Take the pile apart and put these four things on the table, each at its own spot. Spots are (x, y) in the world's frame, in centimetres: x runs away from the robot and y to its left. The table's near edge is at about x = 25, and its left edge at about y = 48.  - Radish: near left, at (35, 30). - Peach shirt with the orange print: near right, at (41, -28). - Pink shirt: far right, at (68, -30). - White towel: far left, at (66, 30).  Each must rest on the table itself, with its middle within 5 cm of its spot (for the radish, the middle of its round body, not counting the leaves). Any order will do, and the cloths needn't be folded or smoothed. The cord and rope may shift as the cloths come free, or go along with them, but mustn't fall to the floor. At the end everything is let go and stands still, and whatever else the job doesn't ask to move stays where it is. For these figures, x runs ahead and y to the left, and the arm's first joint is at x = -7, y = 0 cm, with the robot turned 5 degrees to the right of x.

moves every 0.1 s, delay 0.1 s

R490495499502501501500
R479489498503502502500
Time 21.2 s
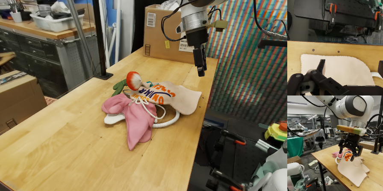C535 R560567392527591467452483414084e623459336

R459480496507504504500
R442472494509506506500
R428468493511508507500
R421468492512509508500
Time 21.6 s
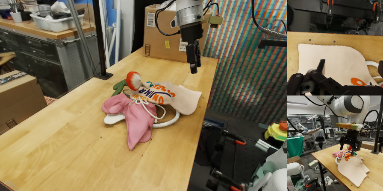C535 R550562391523593473450487414084e622459336

R417472493512510508500
R415478494512510508500
R414484495511510508500
R413489496511510508500
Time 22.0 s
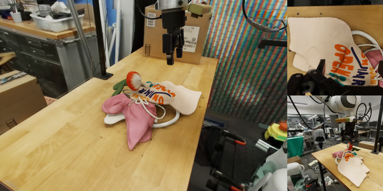C535 R527553388513598485444494418084e618460335

R416494498510510508500
R419497499511510508500
R434500502509508506500
R446501503508507504500
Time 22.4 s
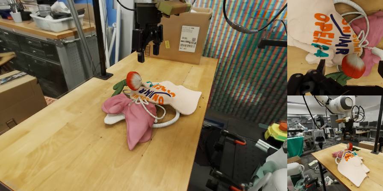C535 R503551385502600494437497423084e609462338

R466501505505504502500
R480499507504503501500
R489498507502502501500
R493497506
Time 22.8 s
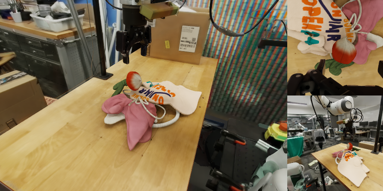C535 R494552385500600498434498425084e603464339

R495498505
R496498505
R497499505
R497500504
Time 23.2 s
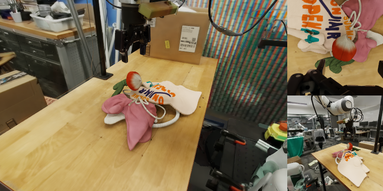C535 R493551386499600499433499426084e602464339

R498501502
hold
hold
hold
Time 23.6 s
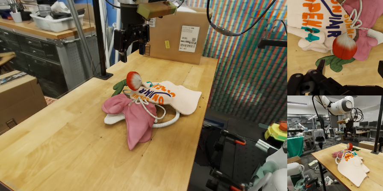C535 R492551387499600499433499426084e602464340

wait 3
R502510500
R502520501
R503539501500501499500
R504554501
R505557500
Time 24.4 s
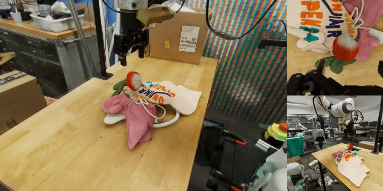C535 R492559387499600499433499426084e600465341

R505553499
R505542499
R505532499
R505519499501501501460
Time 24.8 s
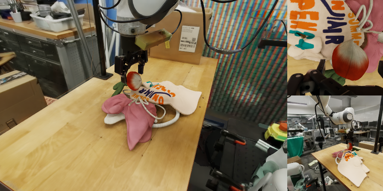C535 R491574387500600499432499426084e596467343

R505510499501501501460
R506503499501500500460
R506501499500500500460
R506500498500500500460
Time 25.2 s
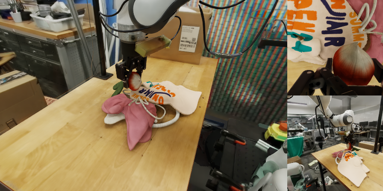C535 R491576388500600500432500426060e595468343

R506500498500500500460
R506490498500500500460
R506479498500500500460
R506463493500500500460
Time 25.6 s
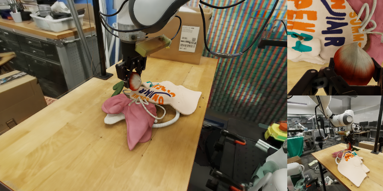C535 R491575388499600500432499426055e596467342

R508449487
R508449482
R507454480
R505471484
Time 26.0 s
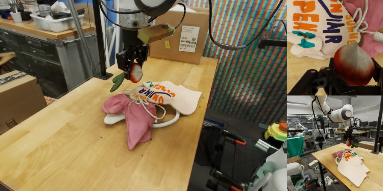C535 R492562385498600501432499426055e600465340

R504485489
R503494494
R502498496
R502498496
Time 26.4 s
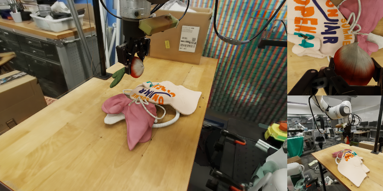C535 R493559383498600501432499426055e603464339

R502498496
R501497497
R499497498
R498497499
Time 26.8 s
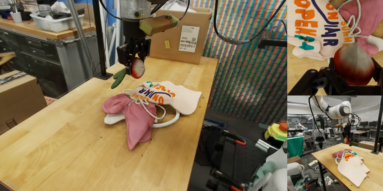C535 R494559382499600500432500426055e603464338

R498498500
hold
hold
hold
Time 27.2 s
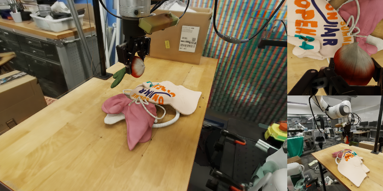C535 R494558382499600500432500426055e603464338

hold
hold
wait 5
R502500489500496500490
R503500478500492500490
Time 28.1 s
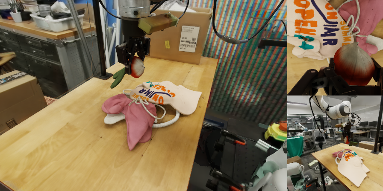C535 R493559382500600500432500426055e603464338

R507500458500484500490
R512501441500478500490
R518500428500473500490
R522499422500470501490
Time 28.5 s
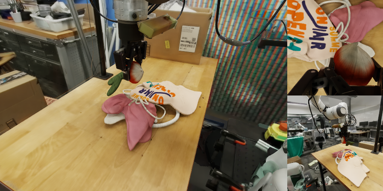C535 R492559370501600499443500418055e603463336

R524498421500469502490
R525499423501468502490
R524502426501468503490
R522505428501467503490
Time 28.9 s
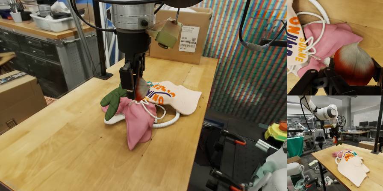C535 R495559345503600499471499404055e609461331

R519516435500471504490
R517526442500474504490
R515545455501483503490
R513559465501490503490
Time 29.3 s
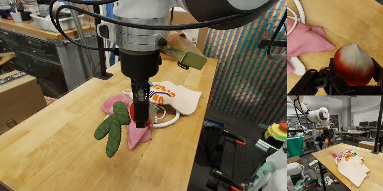C535 R498563323502600499499499400055e611460327

R510569475501495502490
R507573481501497502490
R504564488502499502490
R502554493502499503490
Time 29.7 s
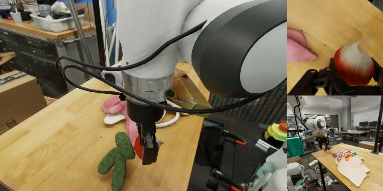C535 R501582313502600498504498400055e606462326

R500541497502499503490
R500532499502499503490
R500519500502499503526
R500510501502499503526
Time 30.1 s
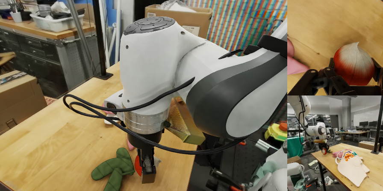C535 R501596311503600498504498400055e598464327

R501503501502499503526
R501500501502499503519
R501500501502498503510
R501500502502498503500
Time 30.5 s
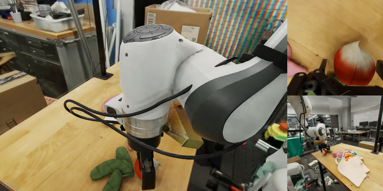C535 R501597311503600498504498400079e597465327

R502500501501499503500
R504500501
R504499502
R503497503
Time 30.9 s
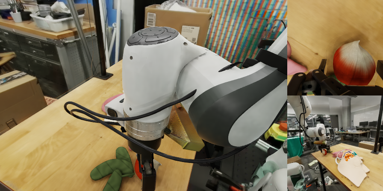C535 R501598311500600499505499400080e597465327

R502497503
R501497502
hold
hold
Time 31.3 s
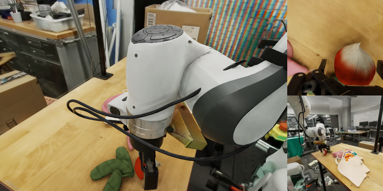C535 R502597312499600499505499400080e599464327

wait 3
R499489500
R499476500
R499452500
R501432500
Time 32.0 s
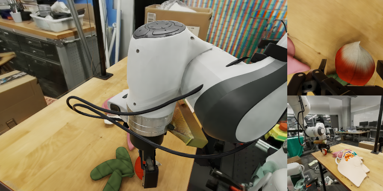C535 R501594312498600500505500400080e601464327

R503420511
R505417523
R507437531498512498479
R507458535498526498479
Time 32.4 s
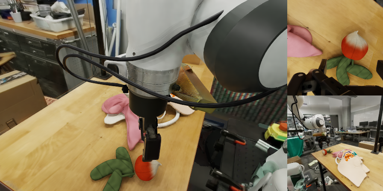C535 R501573317498600501503502400078e612460325

R506480542497537498482
R505492548497544497491
R505499557496547497500
R506500563496548498500
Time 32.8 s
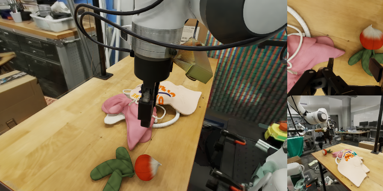C535 R503565334498600502461501408059e618459326

R506500566496548498500
R506500566497549498500
R505501566497549498500
R503501566497549498500
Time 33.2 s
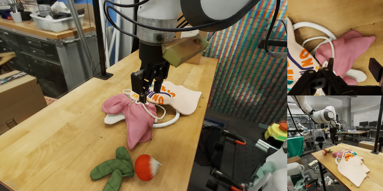C535 R506565354498600502425500433059e618459329

R501502567497548498500
R500502568497548498500
R499503569497548498500
R498503570497549498500
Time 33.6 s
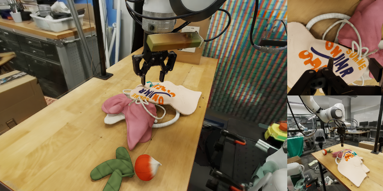C535 R509565375497600502402498478059e616460332

R497504568497547497500
R497504565497545497500
R495504553497537497500
R494504541497529497500
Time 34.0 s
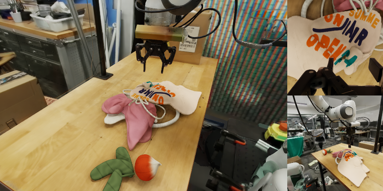C535 R512566396497600503403497526059e612461338

R493503523497518497500
R493503510497510498500
R493502502497504498500
R495501499497502498500
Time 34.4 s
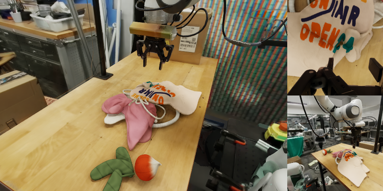C535 R512566405498600503410497544059e608462341

R495501498497501498500
R496501498497501498500
R495502498497501498500
R495502498
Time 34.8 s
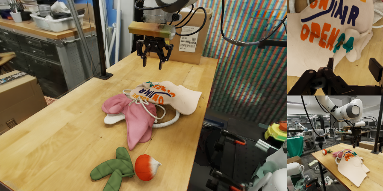C535 R512566405500600502411499545059e607463342

R496502499
R498501499
hold
hold
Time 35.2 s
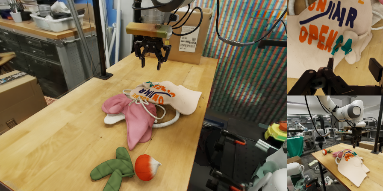C535 R510567405500600500411500545059e605464343

R501499499
R502499499
R502499499
R502499499
R502499499
R502499499
R502499499
R502509499
R502519499
R501537499
R499551500
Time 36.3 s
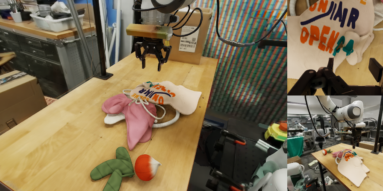C535 R511569404501600499411501545059e604464344

R497556502
R496555502
R495546503
R495537503
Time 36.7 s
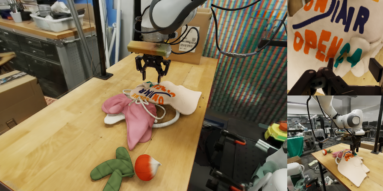C535 R512583404502600499411502545059e601466345

R495524503501500502460
R495514502501500502460
R497510502501500502460
R499510501501500501460
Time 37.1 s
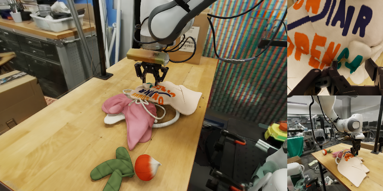C535 R511588404501600500411501545042e598467347

R498509502501500501462
R498508502501500501466
R498496502501500501466
R499483502501500501466
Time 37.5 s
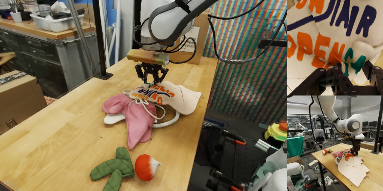C535 R511589404500600500411501545034e599467347

R499458502
R499435502
R504414503
R510403504
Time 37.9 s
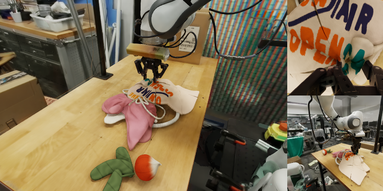C535 R510578405499600500411499546034e602465345

R519403509
R526406514
R532416519
R536423522
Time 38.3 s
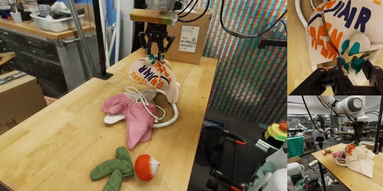C535 R515551409498600501412498547033e611462341

R532439520
R527451517
R518468510
R511481505500498498490
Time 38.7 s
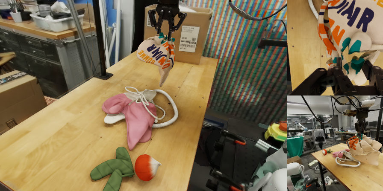C535 R522538414498600501412498547033e616460339

R507488501500498498490
R506491500500498498490
R505491501500498498490
R505491501
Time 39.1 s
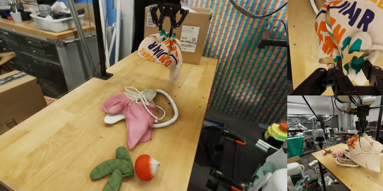C535 R523536414498600500411498546033e617460339

R504491501
R503493502
R502496501
R502499501
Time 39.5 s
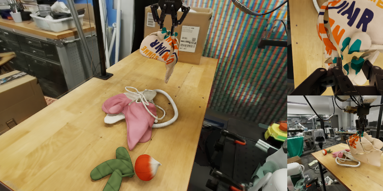C535 R524534414499600500411499545033e617460339

hold
hold
hold
hold
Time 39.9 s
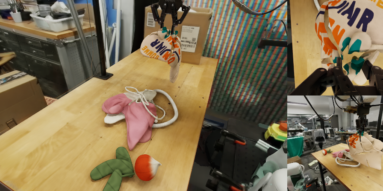C535 R524534414499600500411499545033e617460338

hold
hold
hold
hold
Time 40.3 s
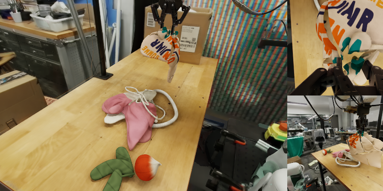C535 R524534414499600500411499545033e617460338

hold
R508502506500495500490
R515502512500490500490
R528504524500481500490
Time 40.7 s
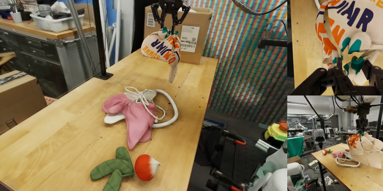C535 R525534415500600500410500543033e617460339

R539504532500474500490
R547505539500469501490
R550505541500466502490
R550505542500464502490
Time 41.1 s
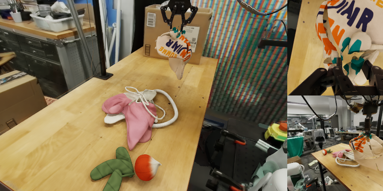C535 R539536426501600499401502514033e619460340

R549505542501463502490
R548506542501463502490
R547506542501462503490
R544506541502463503490
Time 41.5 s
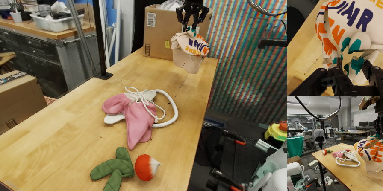C535 R554537437502600498402501481033e622460341

R541507540502463503490
R529519530502471502490
R518531521502480502490
R500545504501488501490
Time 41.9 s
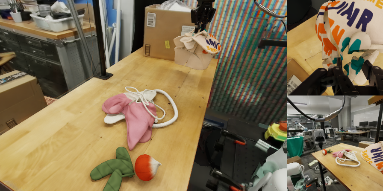C535 R568539447501600499414500449032e624460342

R488554490501494501490
R475557472501497502490
R467557459502498502490
R463554453502500502490
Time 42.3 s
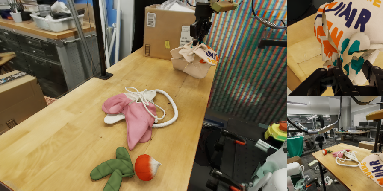C535 R564555443501600499419500442032e623460342

R468556449
R476555462
R479546476502502502490
R479539492502502502490
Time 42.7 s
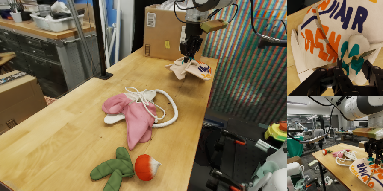C535 R555571429501600498419500441032e621460342

R478536502502503502490
R478534507501503502490
R477533509501503502490
R481523508501503502527
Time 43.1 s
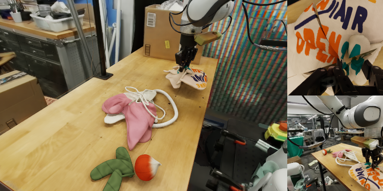C535 R551581429501600499420501441032e616461344

R484513507501503502527
R487504506501503502527
R488500505501503503519
R489499504501503503511
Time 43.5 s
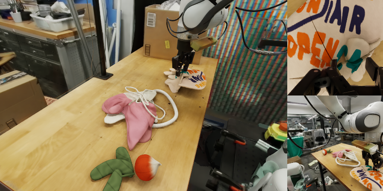C535 R549584430502600499419501441052e613462347

R492501503500502502500
R495502502
R498502502
R500502502
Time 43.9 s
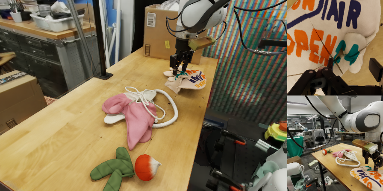C535 R547584430500600500418500442059e613462347

hold
hold
hold
hold
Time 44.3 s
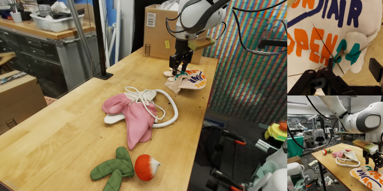C535 R547584431500600500418500443059e612463347

R500487499
R500475499
R496454493
R494437486
R479444467499497499500
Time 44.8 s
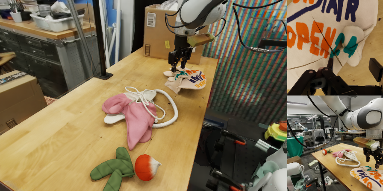C535 R545579432499600500418499443059e613462346

R466458451500493499500
R456480439500491498500
R451494435500490497500
R451501436500490496500
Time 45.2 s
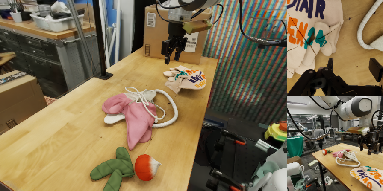C535 R529566416496600500423497436059e616461341

R452503440500491496500
R451503443501491496500
R450503445501491496500
R448503446501491496500
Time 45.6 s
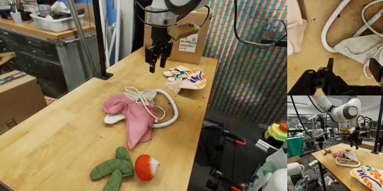C535 R511567397496600499430497429059e611461339

R447503446501491496500
R449503450501492496500
R451503452501492496500
R460502464501493496500
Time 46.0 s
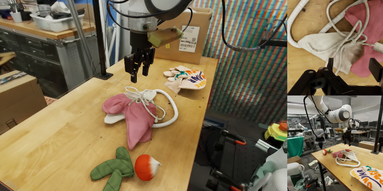C535 R494568379496600499437497423059e603464338

R469501474502495496500
R483501489502497496500
R494500499502499497500
R501499504502499497500
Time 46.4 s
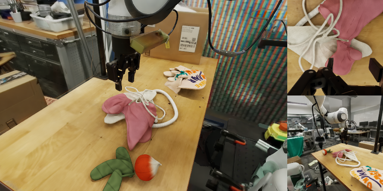C535 R485569371497600498440497420059e597466338

R504498505502500497500
R505498505502500497500
R506498505502500497500
R505498504501500497500
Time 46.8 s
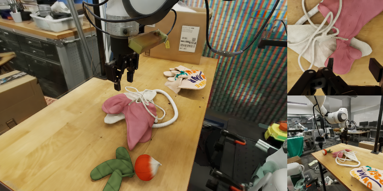C535 R485568372498600499440498420059e596466338

R503499502
hold
hold
hold
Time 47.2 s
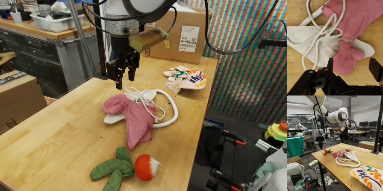C535 R486568372500600500440499420059e596466339

hold
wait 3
R500510500
R501521500
R500539500
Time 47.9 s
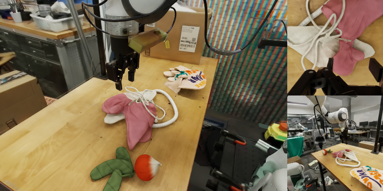C535 R486569372501600499440500420059e595467339

R500555500
R499558500
R500555501
R500544501
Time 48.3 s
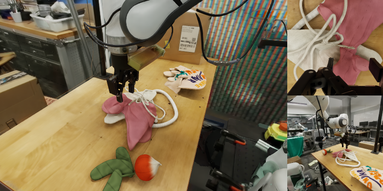C535 R486585372502600498440500420059e590470341

R500534501501499503500
R500520501501499503460
R500510501501500503460
R500503501501500503460
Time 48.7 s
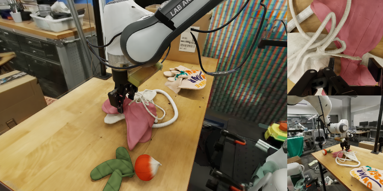C535 R486593372502600498440500420052e586472342

R501501501501500503460
R502501501501500502463
R502502500501500502471
R503503500501500502479
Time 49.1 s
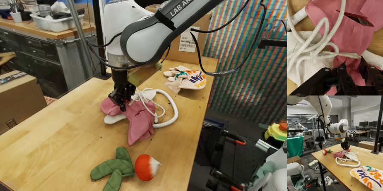C535 R485593372501600499440499420020e586472342

R504503500501500501480
R504492500501499501480
R505482500501499500480
R504463501
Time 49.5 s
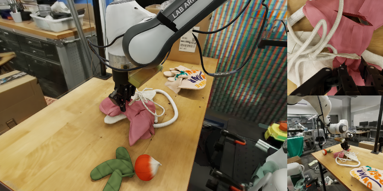C535 R485593372499600500440499420019e588471342

R504445502
R505429508
R504419515
R504421523
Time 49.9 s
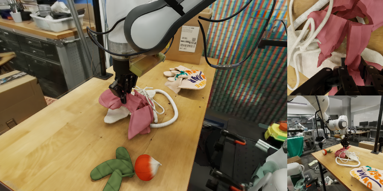C535 R486581373498600501440500420019e592469340

R504429528
R503445526
R502459520498498498490
R500474511497498498490
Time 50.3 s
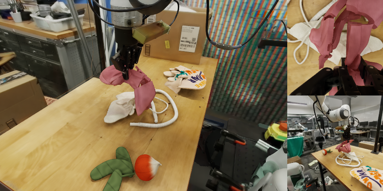C535 R488563381498600502439501421018e598466339

R498484503497498498490
R497489499497498498490
R497491497497498499490
R497491497497498499490
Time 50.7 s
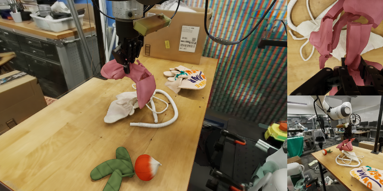C535 R488560384499600502439501421018e599465340

R497491497497498499490
R496492497497499499490
R496495498
R496499499
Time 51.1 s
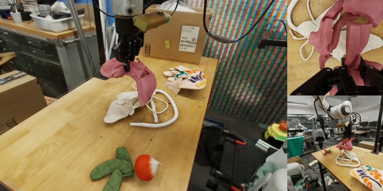C535 R488557383500600500440500420018e598466340

R498502500
R499503500
hold
hold
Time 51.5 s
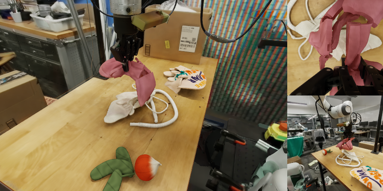C535 R487558383500600499440499420018e597466340

hold
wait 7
R502499509501495501490
R503499518501489501490
R504499534502480502490
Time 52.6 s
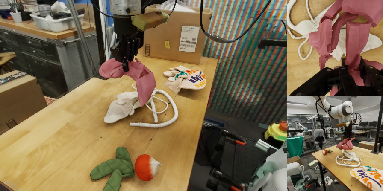C535 R488558384500600500443500418017e597466341

R505499548503473502490
R504500558504468503490
R503501564504465503490
R501503566505464503490
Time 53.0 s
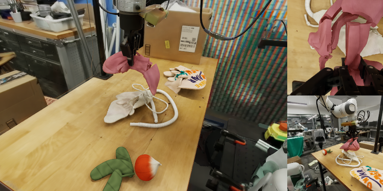C535 R491556396499600501466501406017e598466343

R499505566505463503490
R498506566505463502490
R497506566505462502490
R496505566506462502490
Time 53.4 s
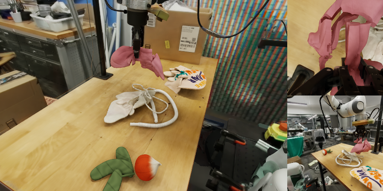C535 R494556415496600504502504400017e597468348

R495505566506462502490
R495504566506463502490
R495504566506463501490
R495504567506463501490
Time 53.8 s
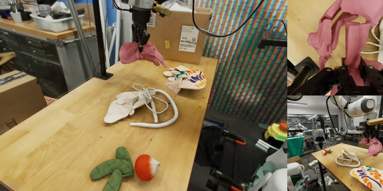C535 R497556436494599508544510411017e595472355

R494505567506462501490
R493505566506462501490
R493506565506463501490
R492510557506465501490
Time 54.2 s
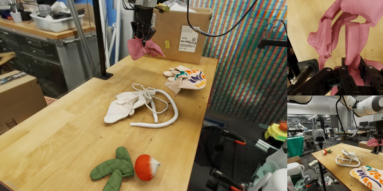C535 R500557452492599511571513431017e593476362

R492514551506467501490
R491535545504478501490
R491554544502487502490
R491569536501494502490
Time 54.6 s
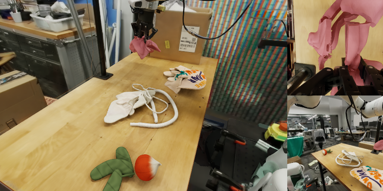C535 R501561465491599513588514455017e591482370

R490576530501497503490
R490570520501498503490
R490561513501499504490
R491546508501499504490
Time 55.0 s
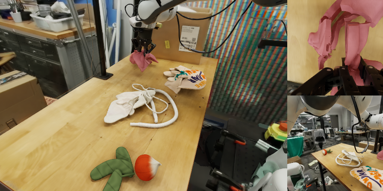C535 R501585472491599513590514458017e586492377

R493536506501499503490
R495522504500499503534
R496512503500499503534
R496506504501499503533
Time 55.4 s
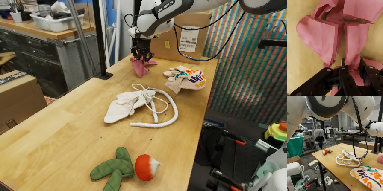C535 R500593473491599513590514458026e585496379

R495503504501499503524
R496504503501499503516
R496504503500499503507
R498504503
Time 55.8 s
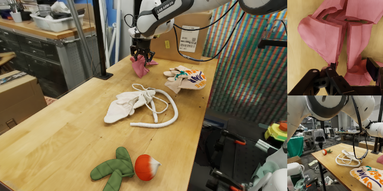C535 R499593473489598514590516459051e585496379

R499505502
R500503501
hold
hold
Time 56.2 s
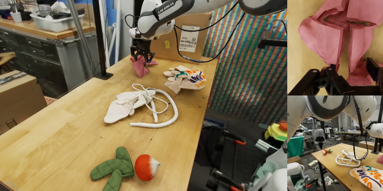C535 R499594474487598513590517459051e585496380

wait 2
R502489498
R504478497
R507456493
R510437489
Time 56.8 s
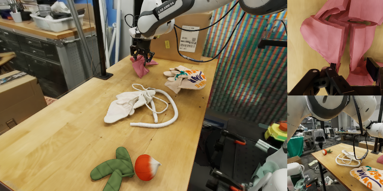C535 R499592474487598514590518459051e586495380

R514429471499501498508
R516428455498501498508
R516448434496505496507
R516468418494509495500
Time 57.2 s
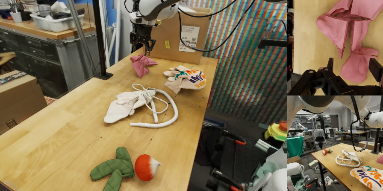C535 R499571468485598515589520460059e590485373

R514486409493511494500
R514497407494512494500
R516500408495512494500
R517500411496511495500
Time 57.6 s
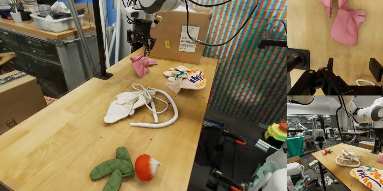C535 R497569445489599509587514452059e593476363

R517498414496511495500
R516496416497512496500
R515496418498512496500
R515496419498512496500
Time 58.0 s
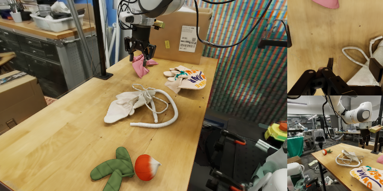C535 R496570419493600504583508444059e597470353

R514496419498511496500
R514496420498511496500
R513496425498511496500
R513496429498511496500
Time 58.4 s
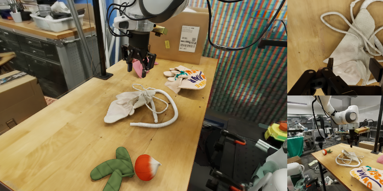C535 R495571391496600501577503437059e601465344

R513495444498510496500
R513495456499509496500
R513494475499507497500
R513494489499506497500
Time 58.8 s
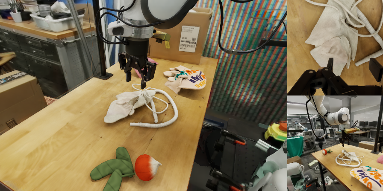C535 R495571375498600500574501432059e603464339

R512494497499505498500
R511494499499504498500
R510494499500504498500
R510493499500504498500
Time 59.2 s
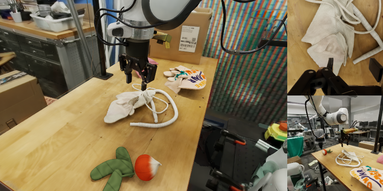C535 R495571374499600500573501432059e604463338

R509494500500503499500
R507495500
R504498500
R501500498
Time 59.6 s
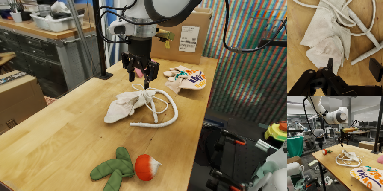C535 R498569375500600500571500429059e605463338

R499501498
R498501498
R498501499
R498501500
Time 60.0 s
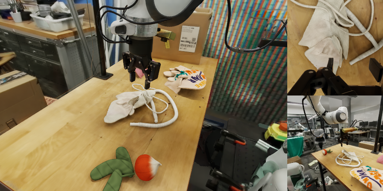C535 R498569374500600500571500429059e605463337

R498501501
R498501501
R498501501
R498501500
R498501500
R497511502500498500500
R495521504500497500500
R494540505500495500500
R492554507500494501500
R494558507500495501500
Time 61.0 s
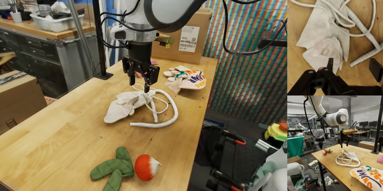C535 R497577374501600498572498431059e602464339

R495555507501496501500
R496544506502496501500
R496534505502497501500
R496520505503497501460
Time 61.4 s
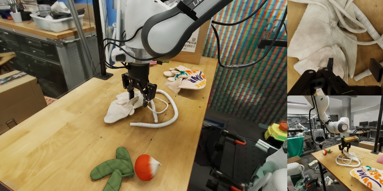C535 R497591375501600497573497431059e596467343

R497510505503497501460
R497504505503497501460
R497501505503497501460
R497501505503498501462
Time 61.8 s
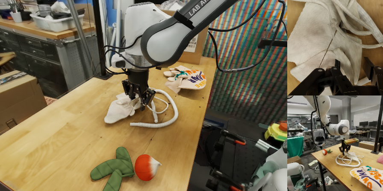C535 R497595375501600497573497432034e594468344

R497501504503498501470
R497492504502498501473
R498482503501499501474
R499464501501500501474
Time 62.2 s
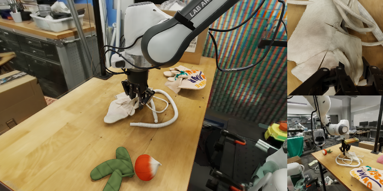C535 R496594376501600499574499433026e595468344

R499447501
R496432495
R493424490
R487428483
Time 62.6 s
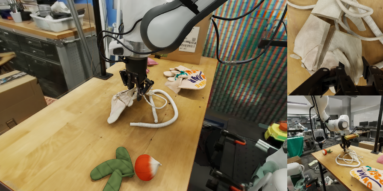C535 R494582377499600501574501433026e598466342

R483436478
R483452478497501498490
R485464481496501498490
R491479487496501498490
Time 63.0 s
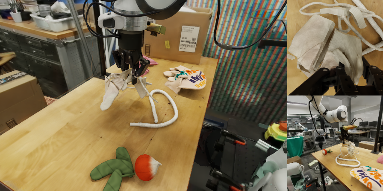C535 R489563372499600503575502434026e602464338

R495489491496502498490
R498495493497502498490
R499498493497502498490
R499498493497502498490
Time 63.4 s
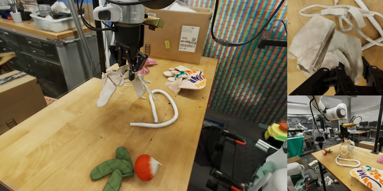C535 R488561372499600502575502434026e601464338

R499497493497501499490
R498497494497501499490
R498497497
R499498499
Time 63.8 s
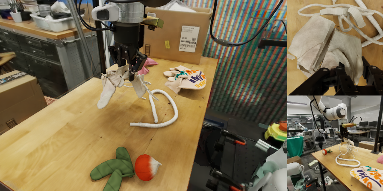C535 R488560370500600500575500433026e601464338

hold
hold
hold
hold
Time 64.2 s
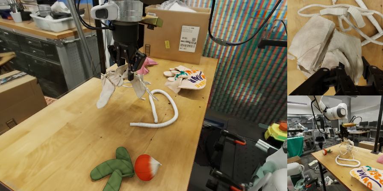C535 R487560370500600499574499433026e601464339

hold
hold
R490500493500497501490
R479499486500495501490
R460498473500490502490
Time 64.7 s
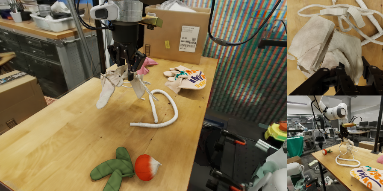C535 R486559369500600499575499434026e599465339

R444498464501487503490
R432498457501483503490
R425499456502482503490
R422503457503480503490
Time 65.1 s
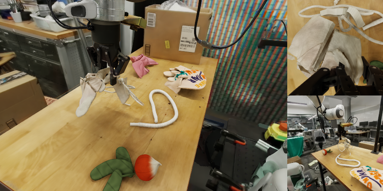C535 R469558356496600498583502444026e590470340

R420507459504478503490
R430531467504483502490
R440552473503489501490
R456569484503494500490
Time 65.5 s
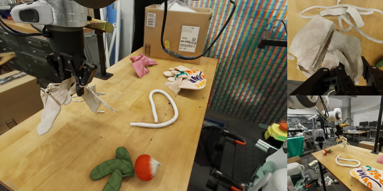C535 R452561344494600498590505457026e577479340

R466576491503496500490
R476570498503498502490
R483561501504499502490
R488547502505499503490
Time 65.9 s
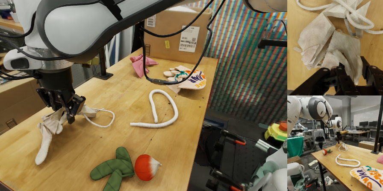C535 R444583340496600496592502460025e566491342

R491537502505499503490
R493522501505499503526
R495512501505499503526
R496505501505499502526
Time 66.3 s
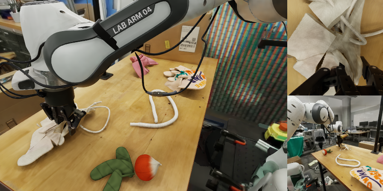C535 R443593341495600495591502460029e563495342

R496503501505498502518
R497503501505498502509
R497503501505498502500
R498503500504499502500
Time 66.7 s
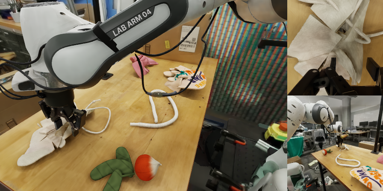C535 R442594341494600497592504460051e563496342

R499502500503499501500
R501502501
R502501502
R502501502
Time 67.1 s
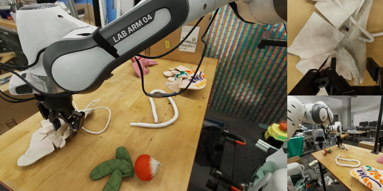C535 R441594341494600500592506461051e562496341

R502500501
hold
R502499499
R501498499
R501498500
R501498500
R502487500
R503476500
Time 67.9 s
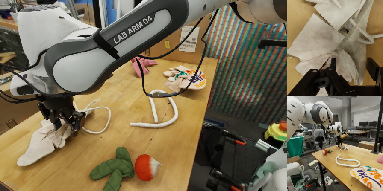C535 R441594341493600500592506461051e563495341

R507455499500500500534
R513439499499500499534
R524432498499500498531
R534432497498500497522
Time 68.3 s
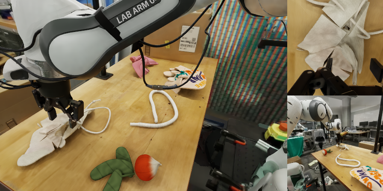C535 R442580342491600502592509461071e567489340

R536447496498500497514
R536461495497500497505
R527480495497500497500
R519493495497499497500
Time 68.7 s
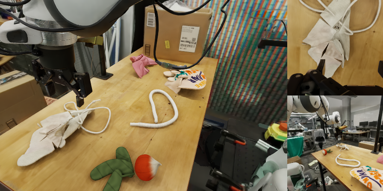C535 R448565342491600503591510460084e574481339

R512501495497499497500
R507503495496499497500
R505502495496499498500
R503500495496499498500
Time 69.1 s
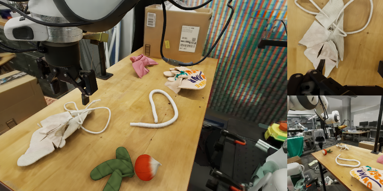C535 R452564342492600503591508460084e577479338

R503499496497499498500
R502499497
R500498498
R499498499
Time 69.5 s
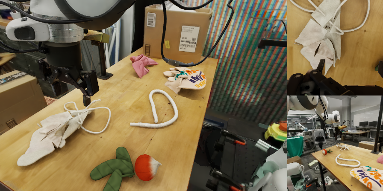C535 R453565341494600500592506460084e577479339

R498498500
R498499501
R498499501
R498500500
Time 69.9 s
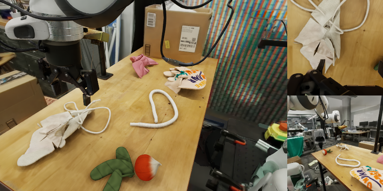C535 R453564341494600500592506461084e577479339

R498501500
R498502500
R498502500
R498502500
R498502500
R498502500
R499501500
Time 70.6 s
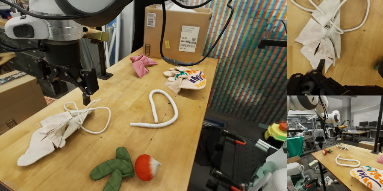C535 R452564341494600500592506461084e577479339

hold
hold
hold
hold
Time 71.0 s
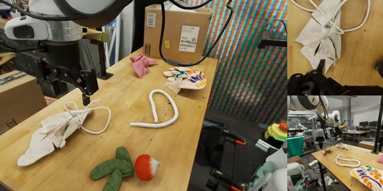C535 R452564341494600500592505461084e576479339

hold
hold
hold
hold
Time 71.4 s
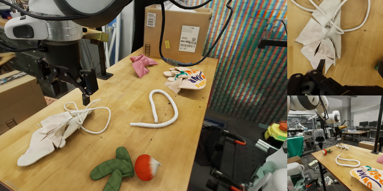C535 R452564341494600500592506461084e576479339

done
